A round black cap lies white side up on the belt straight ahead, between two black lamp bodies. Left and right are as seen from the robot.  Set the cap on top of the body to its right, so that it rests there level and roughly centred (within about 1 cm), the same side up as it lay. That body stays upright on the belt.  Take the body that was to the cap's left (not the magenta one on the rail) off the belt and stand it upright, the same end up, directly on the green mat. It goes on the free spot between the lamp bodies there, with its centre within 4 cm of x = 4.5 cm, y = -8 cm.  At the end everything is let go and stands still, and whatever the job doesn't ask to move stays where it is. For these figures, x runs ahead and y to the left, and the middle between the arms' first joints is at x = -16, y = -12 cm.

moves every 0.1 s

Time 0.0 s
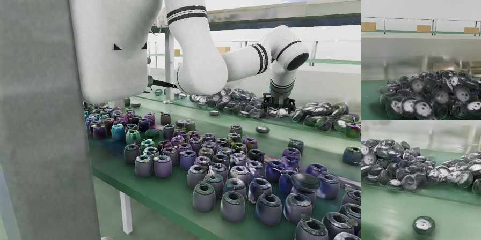C518 R582553438531559574593498463066e508514357 L491551540571526566569497427066e395514449

L495502492497500503500
L491505484495500506500
L481509480494499510500
L476512477491499513500
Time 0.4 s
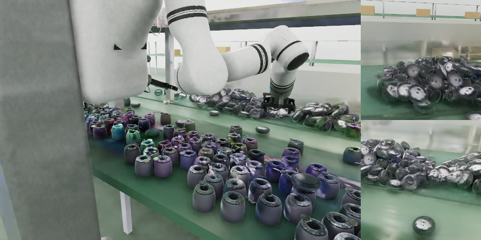C518 R582553438531559574593498463066e508514357 L488553531568538562569497427066e386510454

L481508485494499509500
L481507486494499509500
L483509473491500511500
L486506481494500509500
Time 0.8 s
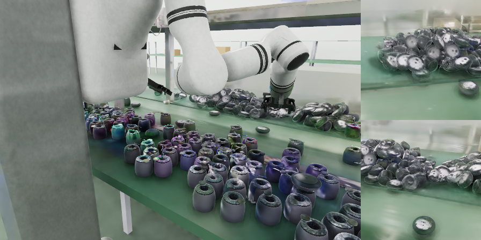C518 R582553438531559574593498463066e508514357 L481556522561554558569498428066e378503463

L485507482494500509500
L482509474491500511500
L487506480493500508500
L486507480494500508500
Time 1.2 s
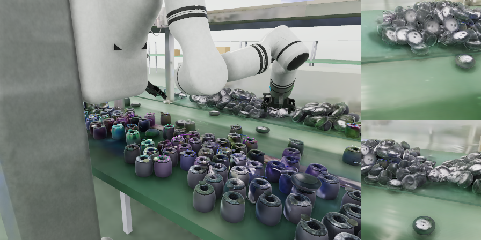C518 R582553438531559574593498463066e508514357 L475559514554567552570500428066e377499468

L483508473493500509500
L485507475493500508500
L486507479494500507500
L488506480494500506500
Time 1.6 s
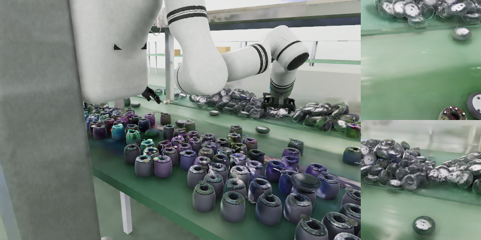C518 R582553438531559574593498463066e508514357 L469562504546577545570500429066e378498469

L490505482495500505500
L492504486496500504500
L494504488497500504500
L496503490497500503500
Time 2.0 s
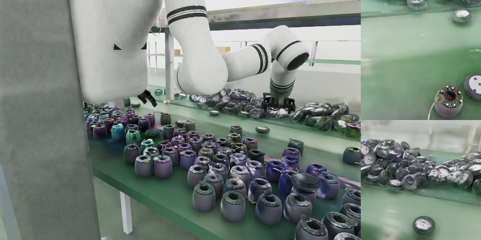C518 R582553438531559574593498463066e508514357 L466564498541582541571500429066e379499470

L498502491
L497501492498500502500
L496502492
L498501493498501501500
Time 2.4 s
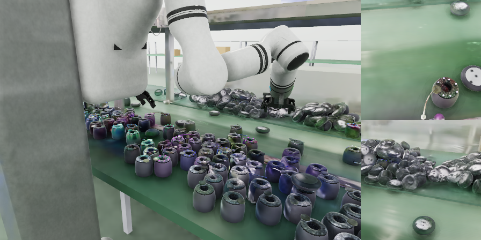C518 R582553438531559574593498463066e508514357 L465564495539584538570500429066e379499470

L497502493498500502500
L497501497
L501500498
hold
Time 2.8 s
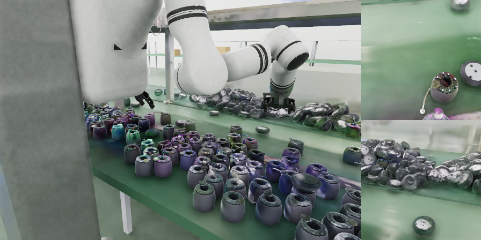C518 R582553438531559574593498463066e508514357 L464565494537585538571500429066e380498471

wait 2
L506502505500507500500
L511505511500513500500
L513505520501515500500
L515505520500516500500
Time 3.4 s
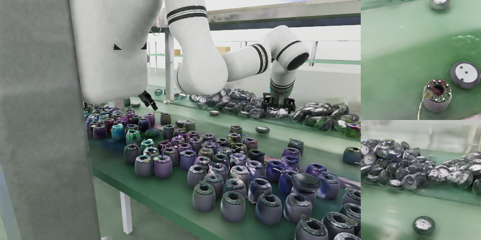C518 R582553438531559574593498463066e508514357 L469568498543585529555500417066e379492478

L516504521500516499500
L516504521500516499500
L515506519500517500500
L516505519501517499500
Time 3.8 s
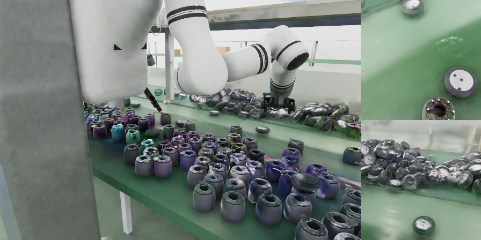C518 R582553438531559574593498463066e508514357 L475571505550585516531500405066e383482488

L516508517500512499500
L515511515500507499500
L511506508500504499500
L509508502
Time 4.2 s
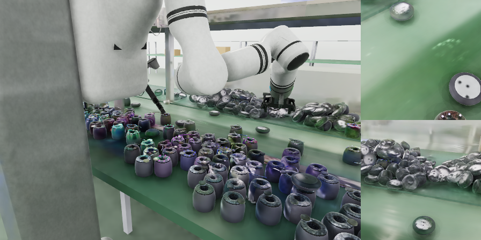C518 R582553438531559574593498463066e508514357 L479575510551585512521500402066e390477492

L507512502
L506513500
L507509499
L505506499
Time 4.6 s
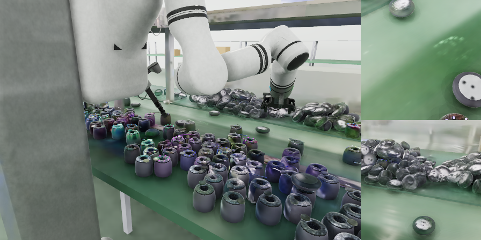C518 R582553438531559574593498463066e508514357 L481579510552585511521500402066e393480492

L504505500
L503506501
L504506500
L504507500
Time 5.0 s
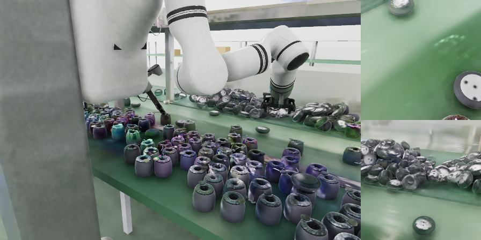C518 R582553438531559574593498463066e508514357 L482582511552585511521500402066e395482491

L503506500
L502503499
hold
hold
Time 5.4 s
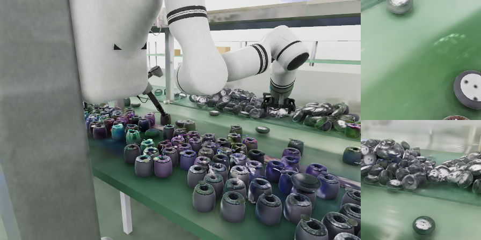C518 R582553438531559574593498463066e508514357 L483583510552585511521500402066e396483491

hold
hold
L500500501500500500467
L500500501500500500467
L500500500500499500479
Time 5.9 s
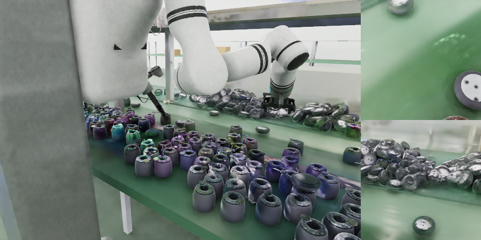C518 R582553438531559574593498463066e508514357 L483583511552585512522500402051e396483491

L500499500500500500482
L500500499500501500482
L500500500500499500482
hold
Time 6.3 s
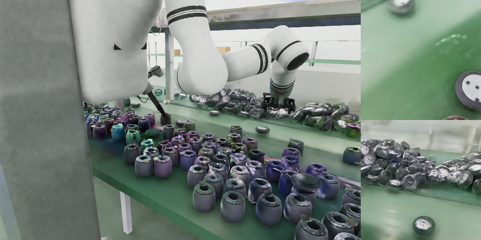C518 R582553438531559574593498463066e508514357 L483583511552585512522500402051e396482491

hold
L500490500
L500480500
L498464499501504500490
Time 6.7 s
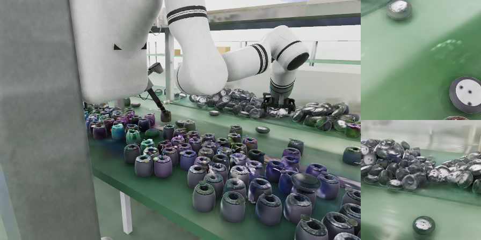C518 R582553438531559574593498463066e508514357 L483577509552585510520499402051e394480492

L497454496501508500490
L497464487501508500490
L494479477501507501490
L492487470501508501490
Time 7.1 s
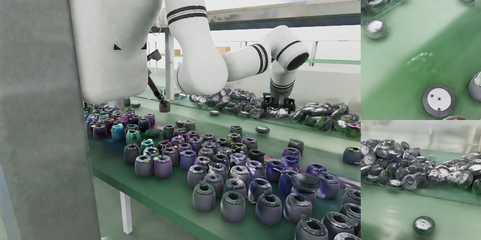C518 R582553438531559574593498463066e508514357 L482565500553585504508499400051e390471495

L492493471501507500490
L492498470501506500490
L492500468501506500490
L495501480501504500490
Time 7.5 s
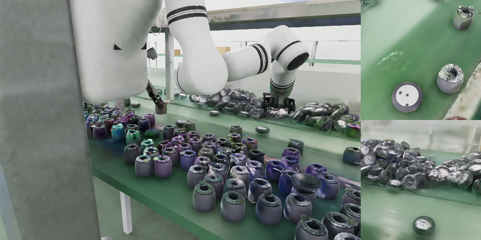C518 R582553438531559574593498463066e508514357 L480563487553585499499500400051e386472493

L496501478500504500490
L495501470500505500490
L495500464500506500490
L496501478501504500490
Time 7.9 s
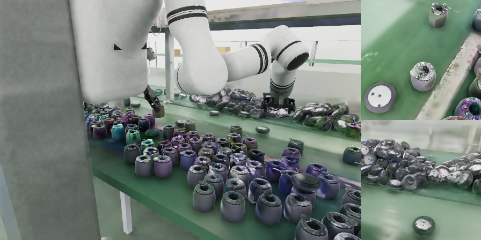C518 R582553438531559574593498463066e508514357 L478563476553585495492500400051e384475491

L497501478501504500490
L495500471500505500490
L495499463499506500490
L497500478500504500490
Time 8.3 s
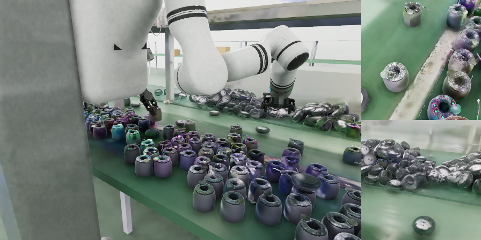C518 R582553438531559574593498463066e508514357 L476563464552585491484499401051e384479489

L498503478500505499490
L496506472501506500490
L495506464500507500490
L498515474500507499490
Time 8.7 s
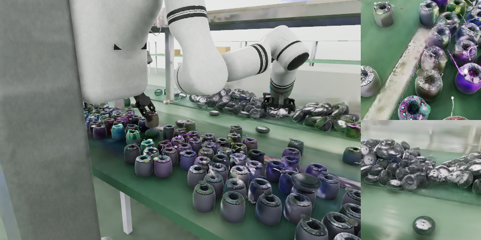C518 R582553438531559574593498463066e508514357 L474566452551585486474500403051e385484487

L499522485500506499490
L500522492500504500490
L502514494
L502511497500501499490
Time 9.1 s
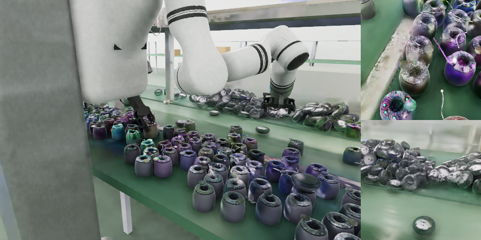C518 R582553438531559574593498463066e508514357 L474574448550585483469500405051e386488485

L503511499
L501511501
L502508500
L501507500
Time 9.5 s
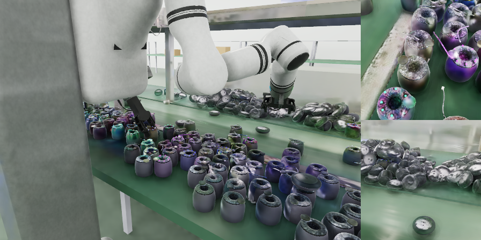C518 R582553438531559574593498463066e508514357 L474579448550585483468500405051e386489484

L502503500
L501504500
L502506500
L501507500
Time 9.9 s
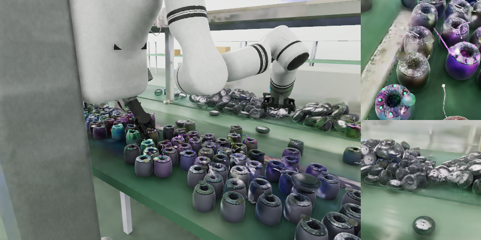C518 R582553438531559574593498463066e508514357 L474581448550585483469500405051e386490483

L502503500
hold
hold
hold
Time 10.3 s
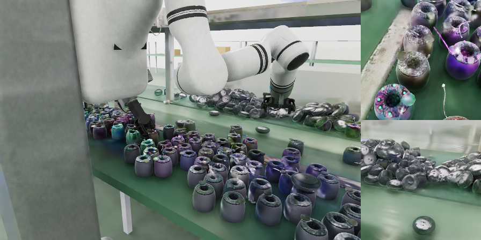C518 R582553438531559574593498463066e508514357 L474581448550585483469500405051e386491483

L501500501500500500515
L500500501500500500515
L500500501500500500512
hold
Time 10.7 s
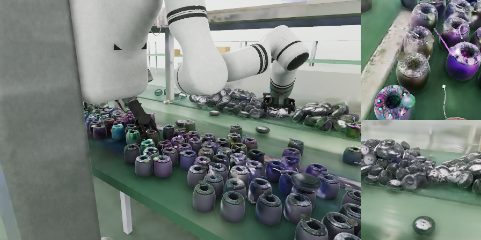C518 R582553438531559574593498463066e508514357 L474581448550585483468500405065e386490483

hold
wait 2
L499490500
L497480501
L498469504501495502500
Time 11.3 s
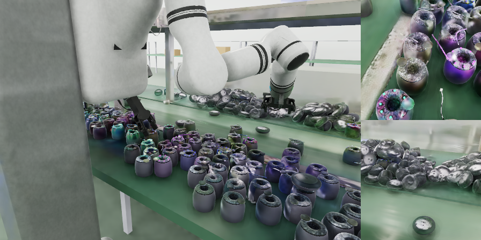C518 R582553438531559574593498463066e508514357 L473576448550585484470499404065e386489484

L497465508503489505500
L504476519502487503500
L509490529501487500500
L507497525501490500500
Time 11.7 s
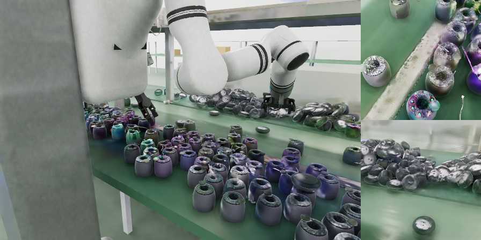C518 R582553438531559574593498463066e508514357 L475567457549587494488500401065e386488484

L507500525500491500500
L510501531500489499500
L512501535501488498500
L507501520500493499500
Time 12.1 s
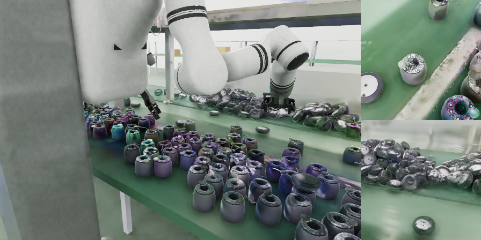C518 R582553438531559574593498463066e508514357 L478568469550586502503501400065e386488485

L507500519500493499500
L510500527500490499500
L513501534500488499500
L508500518500493499500
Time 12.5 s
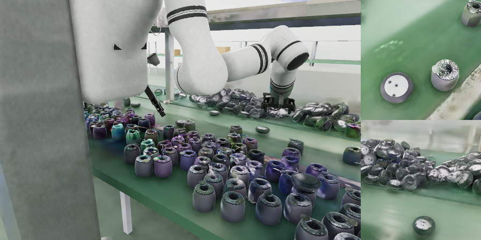C518 R582553438531559574593498463066e508514357 L482568480550586509517501401065e388489485

L507500515500494499500
L508500519499493499500
L508500521500493499500
L508500515500494499500
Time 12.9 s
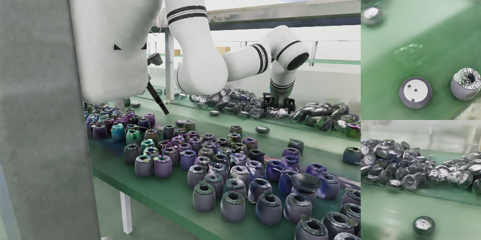C518 R582553438531559574593498463066e508514357 L484569488550585514526500404065e390490485

L507500512500495499500
L505499510500496499500
L504500508
L504500508500498500500
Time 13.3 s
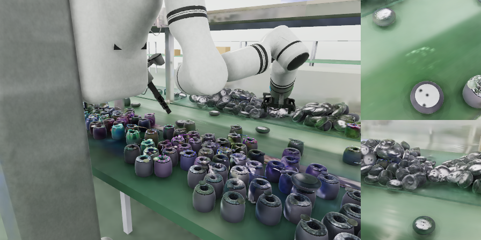C518 R582553438531559574593498463066e508514357 L486569492550585517531500405065e391490485

L504499506500497500500
L504499505500497499500
L503500506
L502500505500498500500
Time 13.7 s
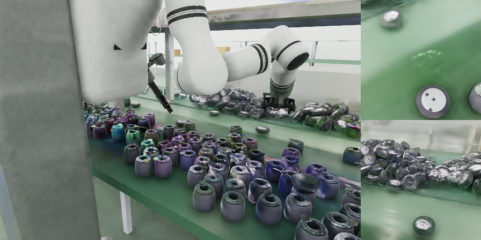C518 R582553438531559574593498463066e508514357 L487569495550585518535500406065e392491485

L501500502
hold
hold
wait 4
L505507503501497498500
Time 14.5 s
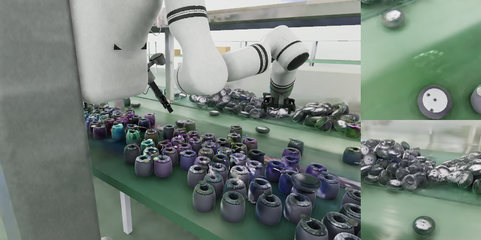C518 R582553438531559574593498463066e508514357 L487569496550585520536500407065e393492484

L510514506502493495500
L514523505502489493500
L517528505503487492500
L518527503502491494500
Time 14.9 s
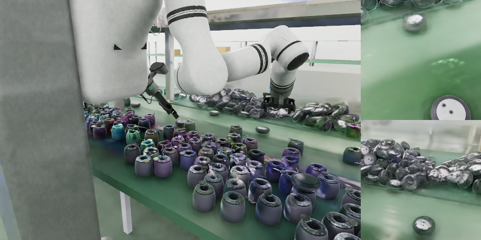C518 R582553438531559574593498463066e508514357 L493579500553579532550501414065e395502474

L517521502501494495500
L512511502501497497500
L510509500
L511508504
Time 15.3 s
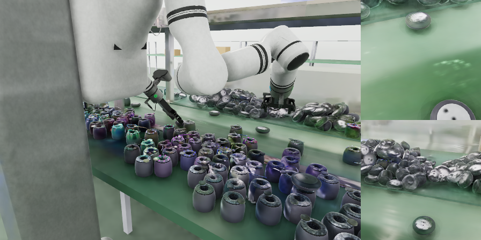C518 R582553438531559574593498463066e508514357 L497584502553577535554501416065e400507469

L509504503
L509502501
L508503503
L508503502
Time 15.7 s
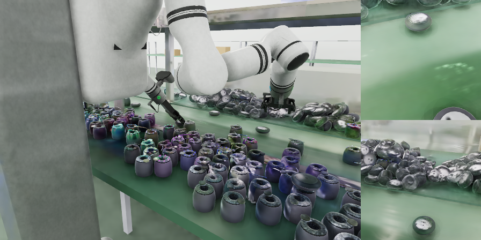C518 R582553438531559574593498463066e508514357 L500586504553577535554501416065e404506469

L506502501
L506501501e506496507
L507502502e507495508
L506502504
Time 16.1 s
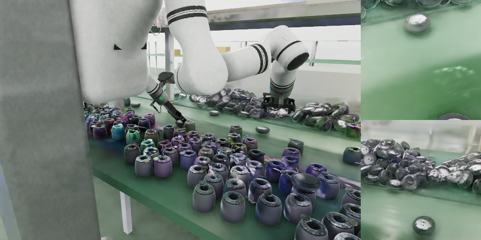C518 R582553438531559574593498463066e508514357 L502587505554577535554501416065e406505471

L504502502
L503501499
L502500498
hold
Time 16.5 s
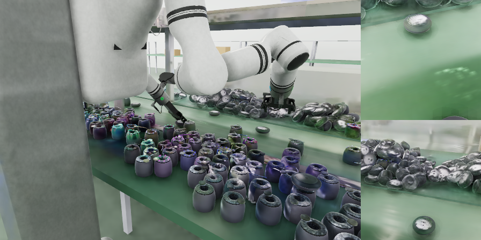C518 R582553438531559574593498463066e508514357 L503587505554577535554501416065e407505472

hold
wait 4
L500500500499500500478
L500500500499500500478
L500500501500500500483
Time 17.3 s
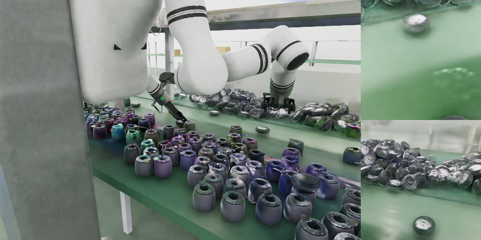C518 R582553438531559574593498463066e508514357 L503587505554577534554500416060e407505472

L500500501501500500484
L500500500500500500484
L500491499
L500481500
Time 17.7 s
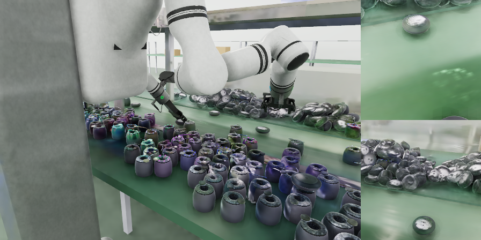C518 R582553438531559574593498463066e508514357 L503585505554577534554499416060e407504473

L501467499
L501459496
L507470485
L510486475
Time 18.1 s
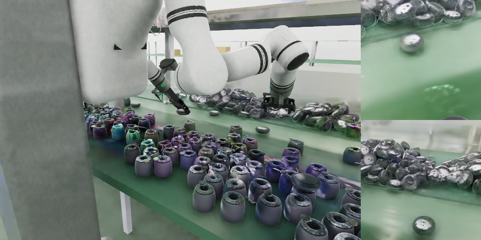C518 R582553438531559574593498463066e508514357 L505573500554577535554500416060e406503475

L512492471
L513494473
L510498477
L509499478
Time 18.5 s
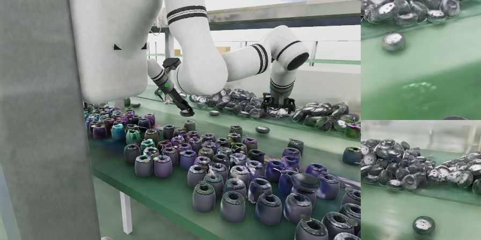C518 R582553438531559574593498463066e508514357 L509571490554577534554500416060e411505471

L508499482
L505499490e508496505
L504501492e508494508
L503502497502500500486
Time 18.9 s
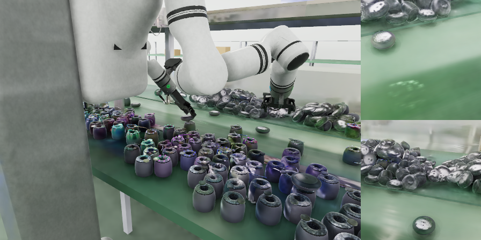C518 R582553438531559574593498463066e508514357 L511572485554577534554499416045e414505471

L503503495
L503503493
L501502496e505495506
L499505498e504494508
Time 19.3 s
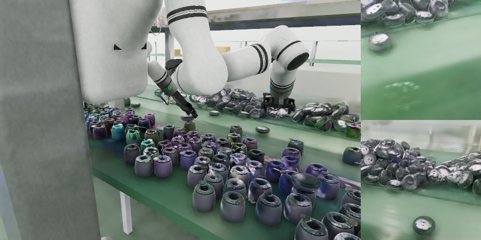C518 R582553438531559574593498463066e508514357 L513572484555576535554500416043e416505471

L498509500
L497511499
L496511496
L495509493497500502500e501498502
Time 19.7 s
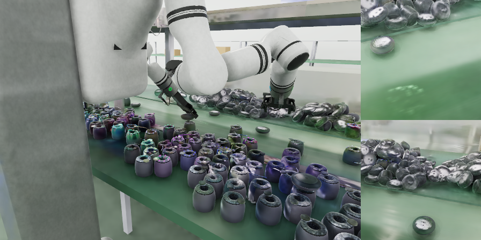C518 R582553438531559574593498463066e508514357 L513573486555575537554502416043e416504471

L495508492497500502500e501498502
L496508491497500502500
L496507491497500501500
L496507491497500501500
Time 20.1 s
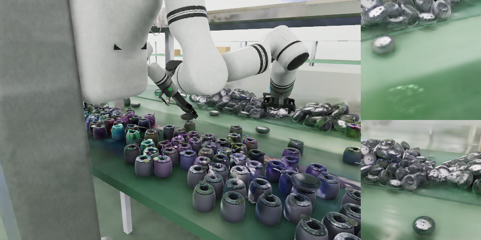C518 R582553438531559574593498463066e508514357 L513573486555575537554502416043e416504472

L496507491497500502500
L496507491497500502500
L497506490497500501500
L498505489497500501500
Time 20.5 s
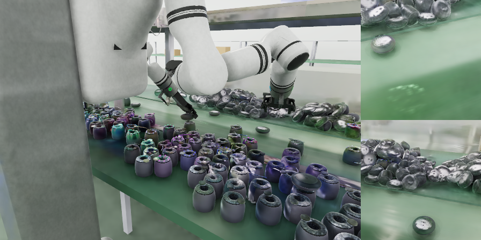C518 R582553438531559574593498463066e508514357 L513573486555575537554502416043e417504472

L498504489497500501500
L499502488497500501500
L499501489497501501500e506494507
L500500490497501501500e506492509
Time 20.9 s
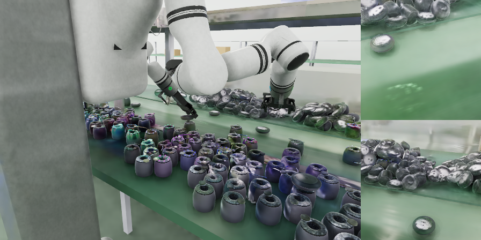C518 R582553438531559574593498463066e508514357 L513572484555576536554501416043e417503473

L499502492
L498503495
L497503497
L497503498
L498503498
L498503498
L498503498
L498503498
L497499498
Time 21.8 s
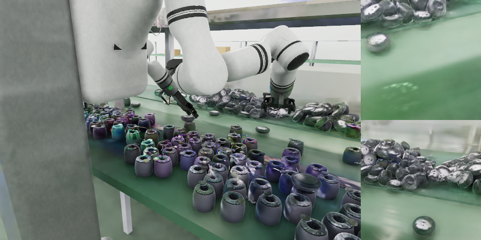C518 R582553438531559574593498463066e508514357 L513572483555576535553500415043e418502474

L497494498
L495488499
L494482500
L484489498499499502500
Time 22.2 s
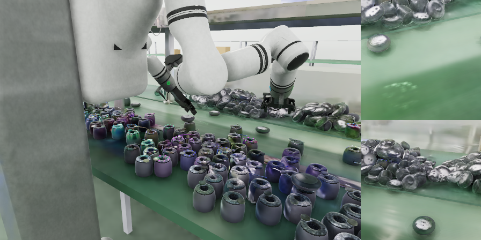C518 R582553438531559574593498463066e508514357 L511567481554577534553500415043e417500476

L478496497499499503500e490495509
L477500498e489496508
L482500499499500502500
L488500500
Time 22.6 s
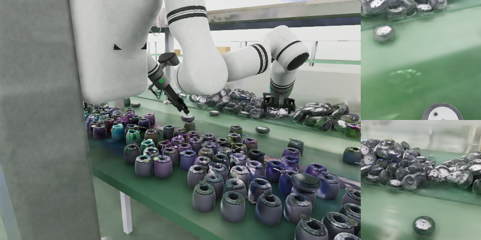C518 R582553438531559574593498463066e508514357 L503567480552579532554500416043e413499479

L490500500
L491500499500500501500
L491500500
L491500499500499501500
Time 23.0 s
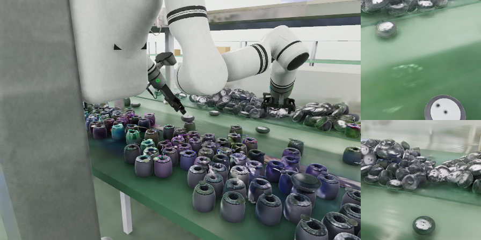C518 R582553438531559574593498463066e508514357 L500567479551580532554500416043e411499479

L491500500
L492499500499500501500
L493500500
L496500501
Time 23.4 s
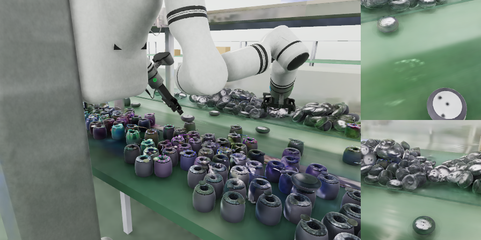C518 R582553438531559574593498463066e508514357 L497567478550581531554500416043e410499479

hold
hold
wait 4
L505505503500500500522
L510510505500500500522
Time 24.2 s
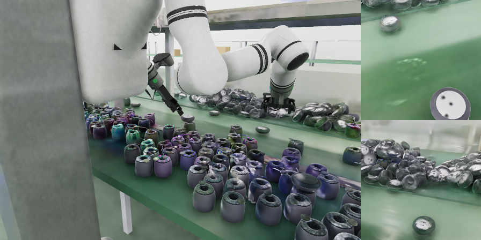C518 R582553438531559574593498463066e508514357 L497568480549581532554500416057e410499479

L514513505500500500514
L516513503
L515510503
L514507503
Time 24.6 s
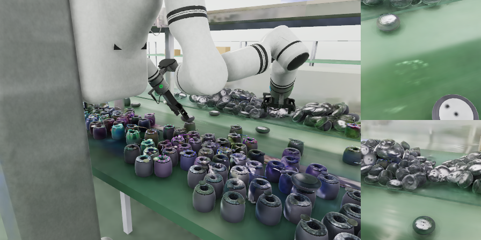C518 R582553438531559574593498463066e508514357 L502573482549581532554501416065e413499478

L510504501
L508503501
L509502502
L509502502
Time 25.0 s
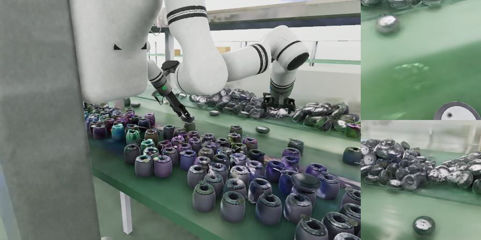C518 R582553438531559574593498463066e508514357 L505575484549581532554501416065e415499478

L507501500
L507501500
L508502501
L508502501
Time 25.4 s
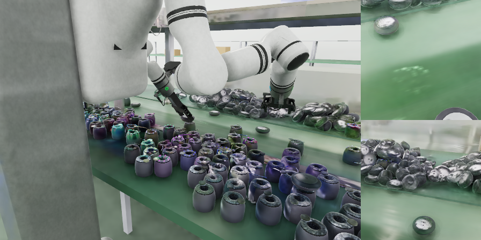C518 R582553438531559574593498463066e508514357 L507576485549581532554501416065e417499478

L506501500
L504500499
L503500498
L503500498
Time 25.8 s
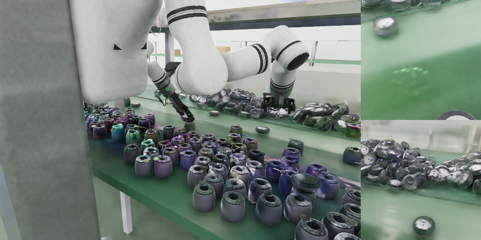C518 R582553438531559574593498463066e508514357 L508576486549581532554500416065e418499478

L503500498
L502500499
hold
hold
hold
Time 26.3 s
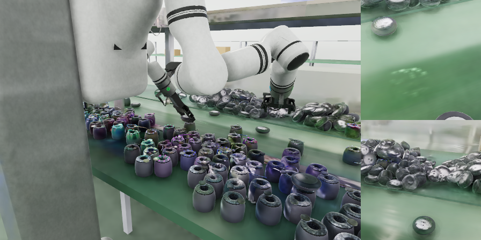C518 R582553438531559574593498463066e508514357 L509576485549581532554500416065e418499478

L500500500500500500478
L500500500500500500478
L500500500500500500484
L500500500500500500484
L500500500500500500484
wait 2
L501497498
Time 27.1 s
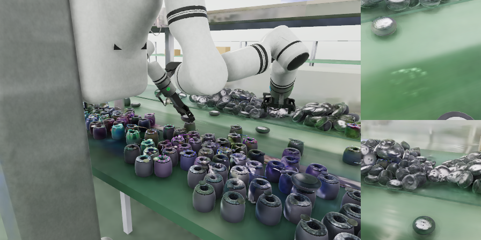C518 R582553438531559574593498463066e508514357 L509576485549581532554500416060e418499478

L502494497
L504495495
L505498495
L505499495
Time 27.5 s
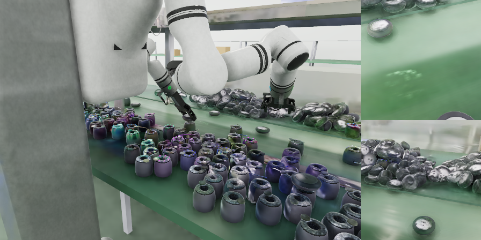C518 R582553438531559574593498463066e508514357 L510574483549581531554500416060e420499477

L503503497
L501506499
L500504499e503497502
L500501500e502496503
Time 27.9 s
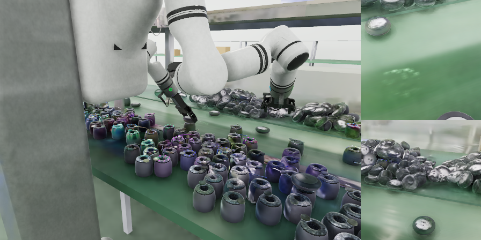C518 R582553438531559574593498463066e508514357 L511576482549581531554500416060e421499477

hold
L499500502
hold
hold
hold
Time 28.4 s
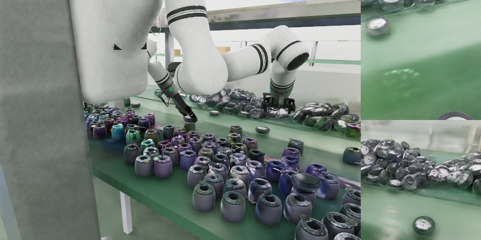C518 R582553438531559574593498463066e508514357 L511576483549581532554500416060e421498477

hold
hold
L500500500500500500514
L500500500500500500507
L500500500500500500505
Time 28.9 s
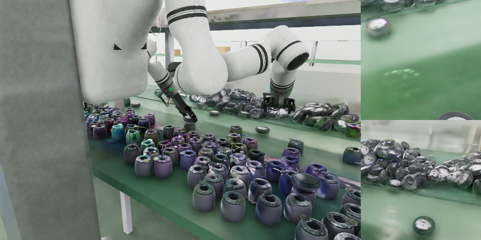C518 R582553438531559574593498463066e508514357 L511576483549581532554500416064e421498477

hold
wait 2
L498494499
L496488497
L490488495
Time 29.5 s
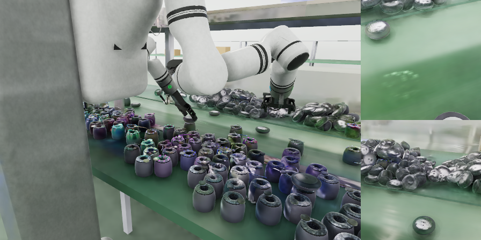C518 R582553438531559574593498463066e508514357 L510572481550581531554500416065e420498478

L484489492
L481492492
L483494493
L486496494
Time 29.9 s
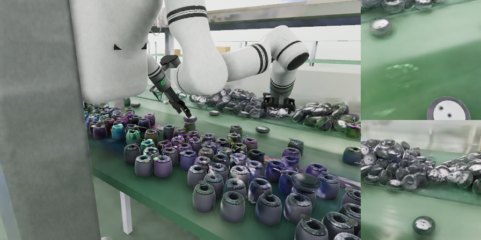C518 R582553438531559574593498463066e508514357 L504569477550581531554500416065e416498479

L489497495
L491498497
L492498498
L493498497
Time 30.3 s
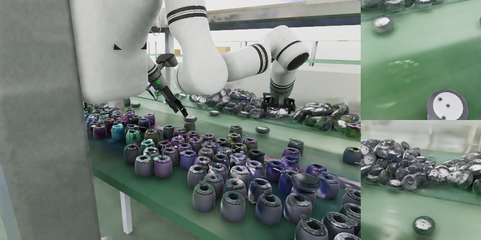C518 R582553438531559574593498463066e508514357 L501568476550581531554500416065e414499479

L493498497
L493498497
L493499497
L495499498
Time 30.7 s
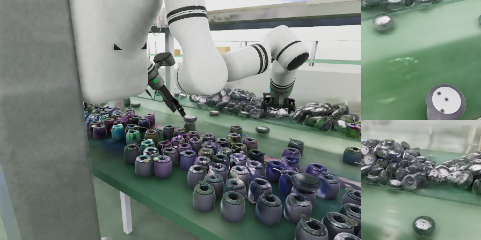C518 R582553438531559574593498463066e508514357 L498567474550581531554500416065e413499479

L498500500
hold
hold
hold
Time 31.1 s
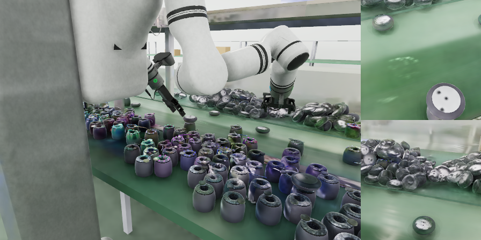C518 R582553438531559574593498463066e508514357 L498567474550581531554500416065e413499479

hold
hold
hold
hold
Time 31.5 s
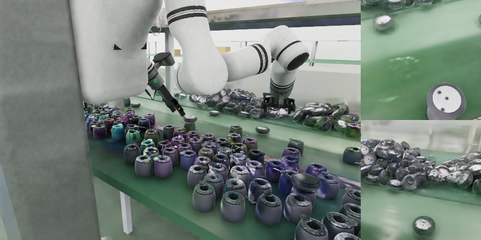C518 R582553438531559574593498463066e508514357 L498567474549581531554500416065e413499479

hold
hold
hold
hold
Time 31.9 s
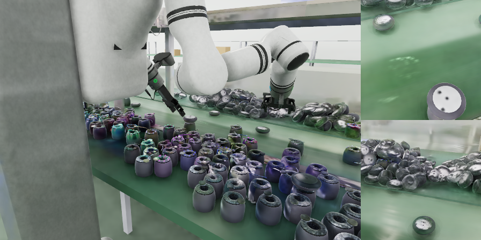C518 R582553438531559574593498463066e508514357 L498567474549581532554500416065e413499479

done
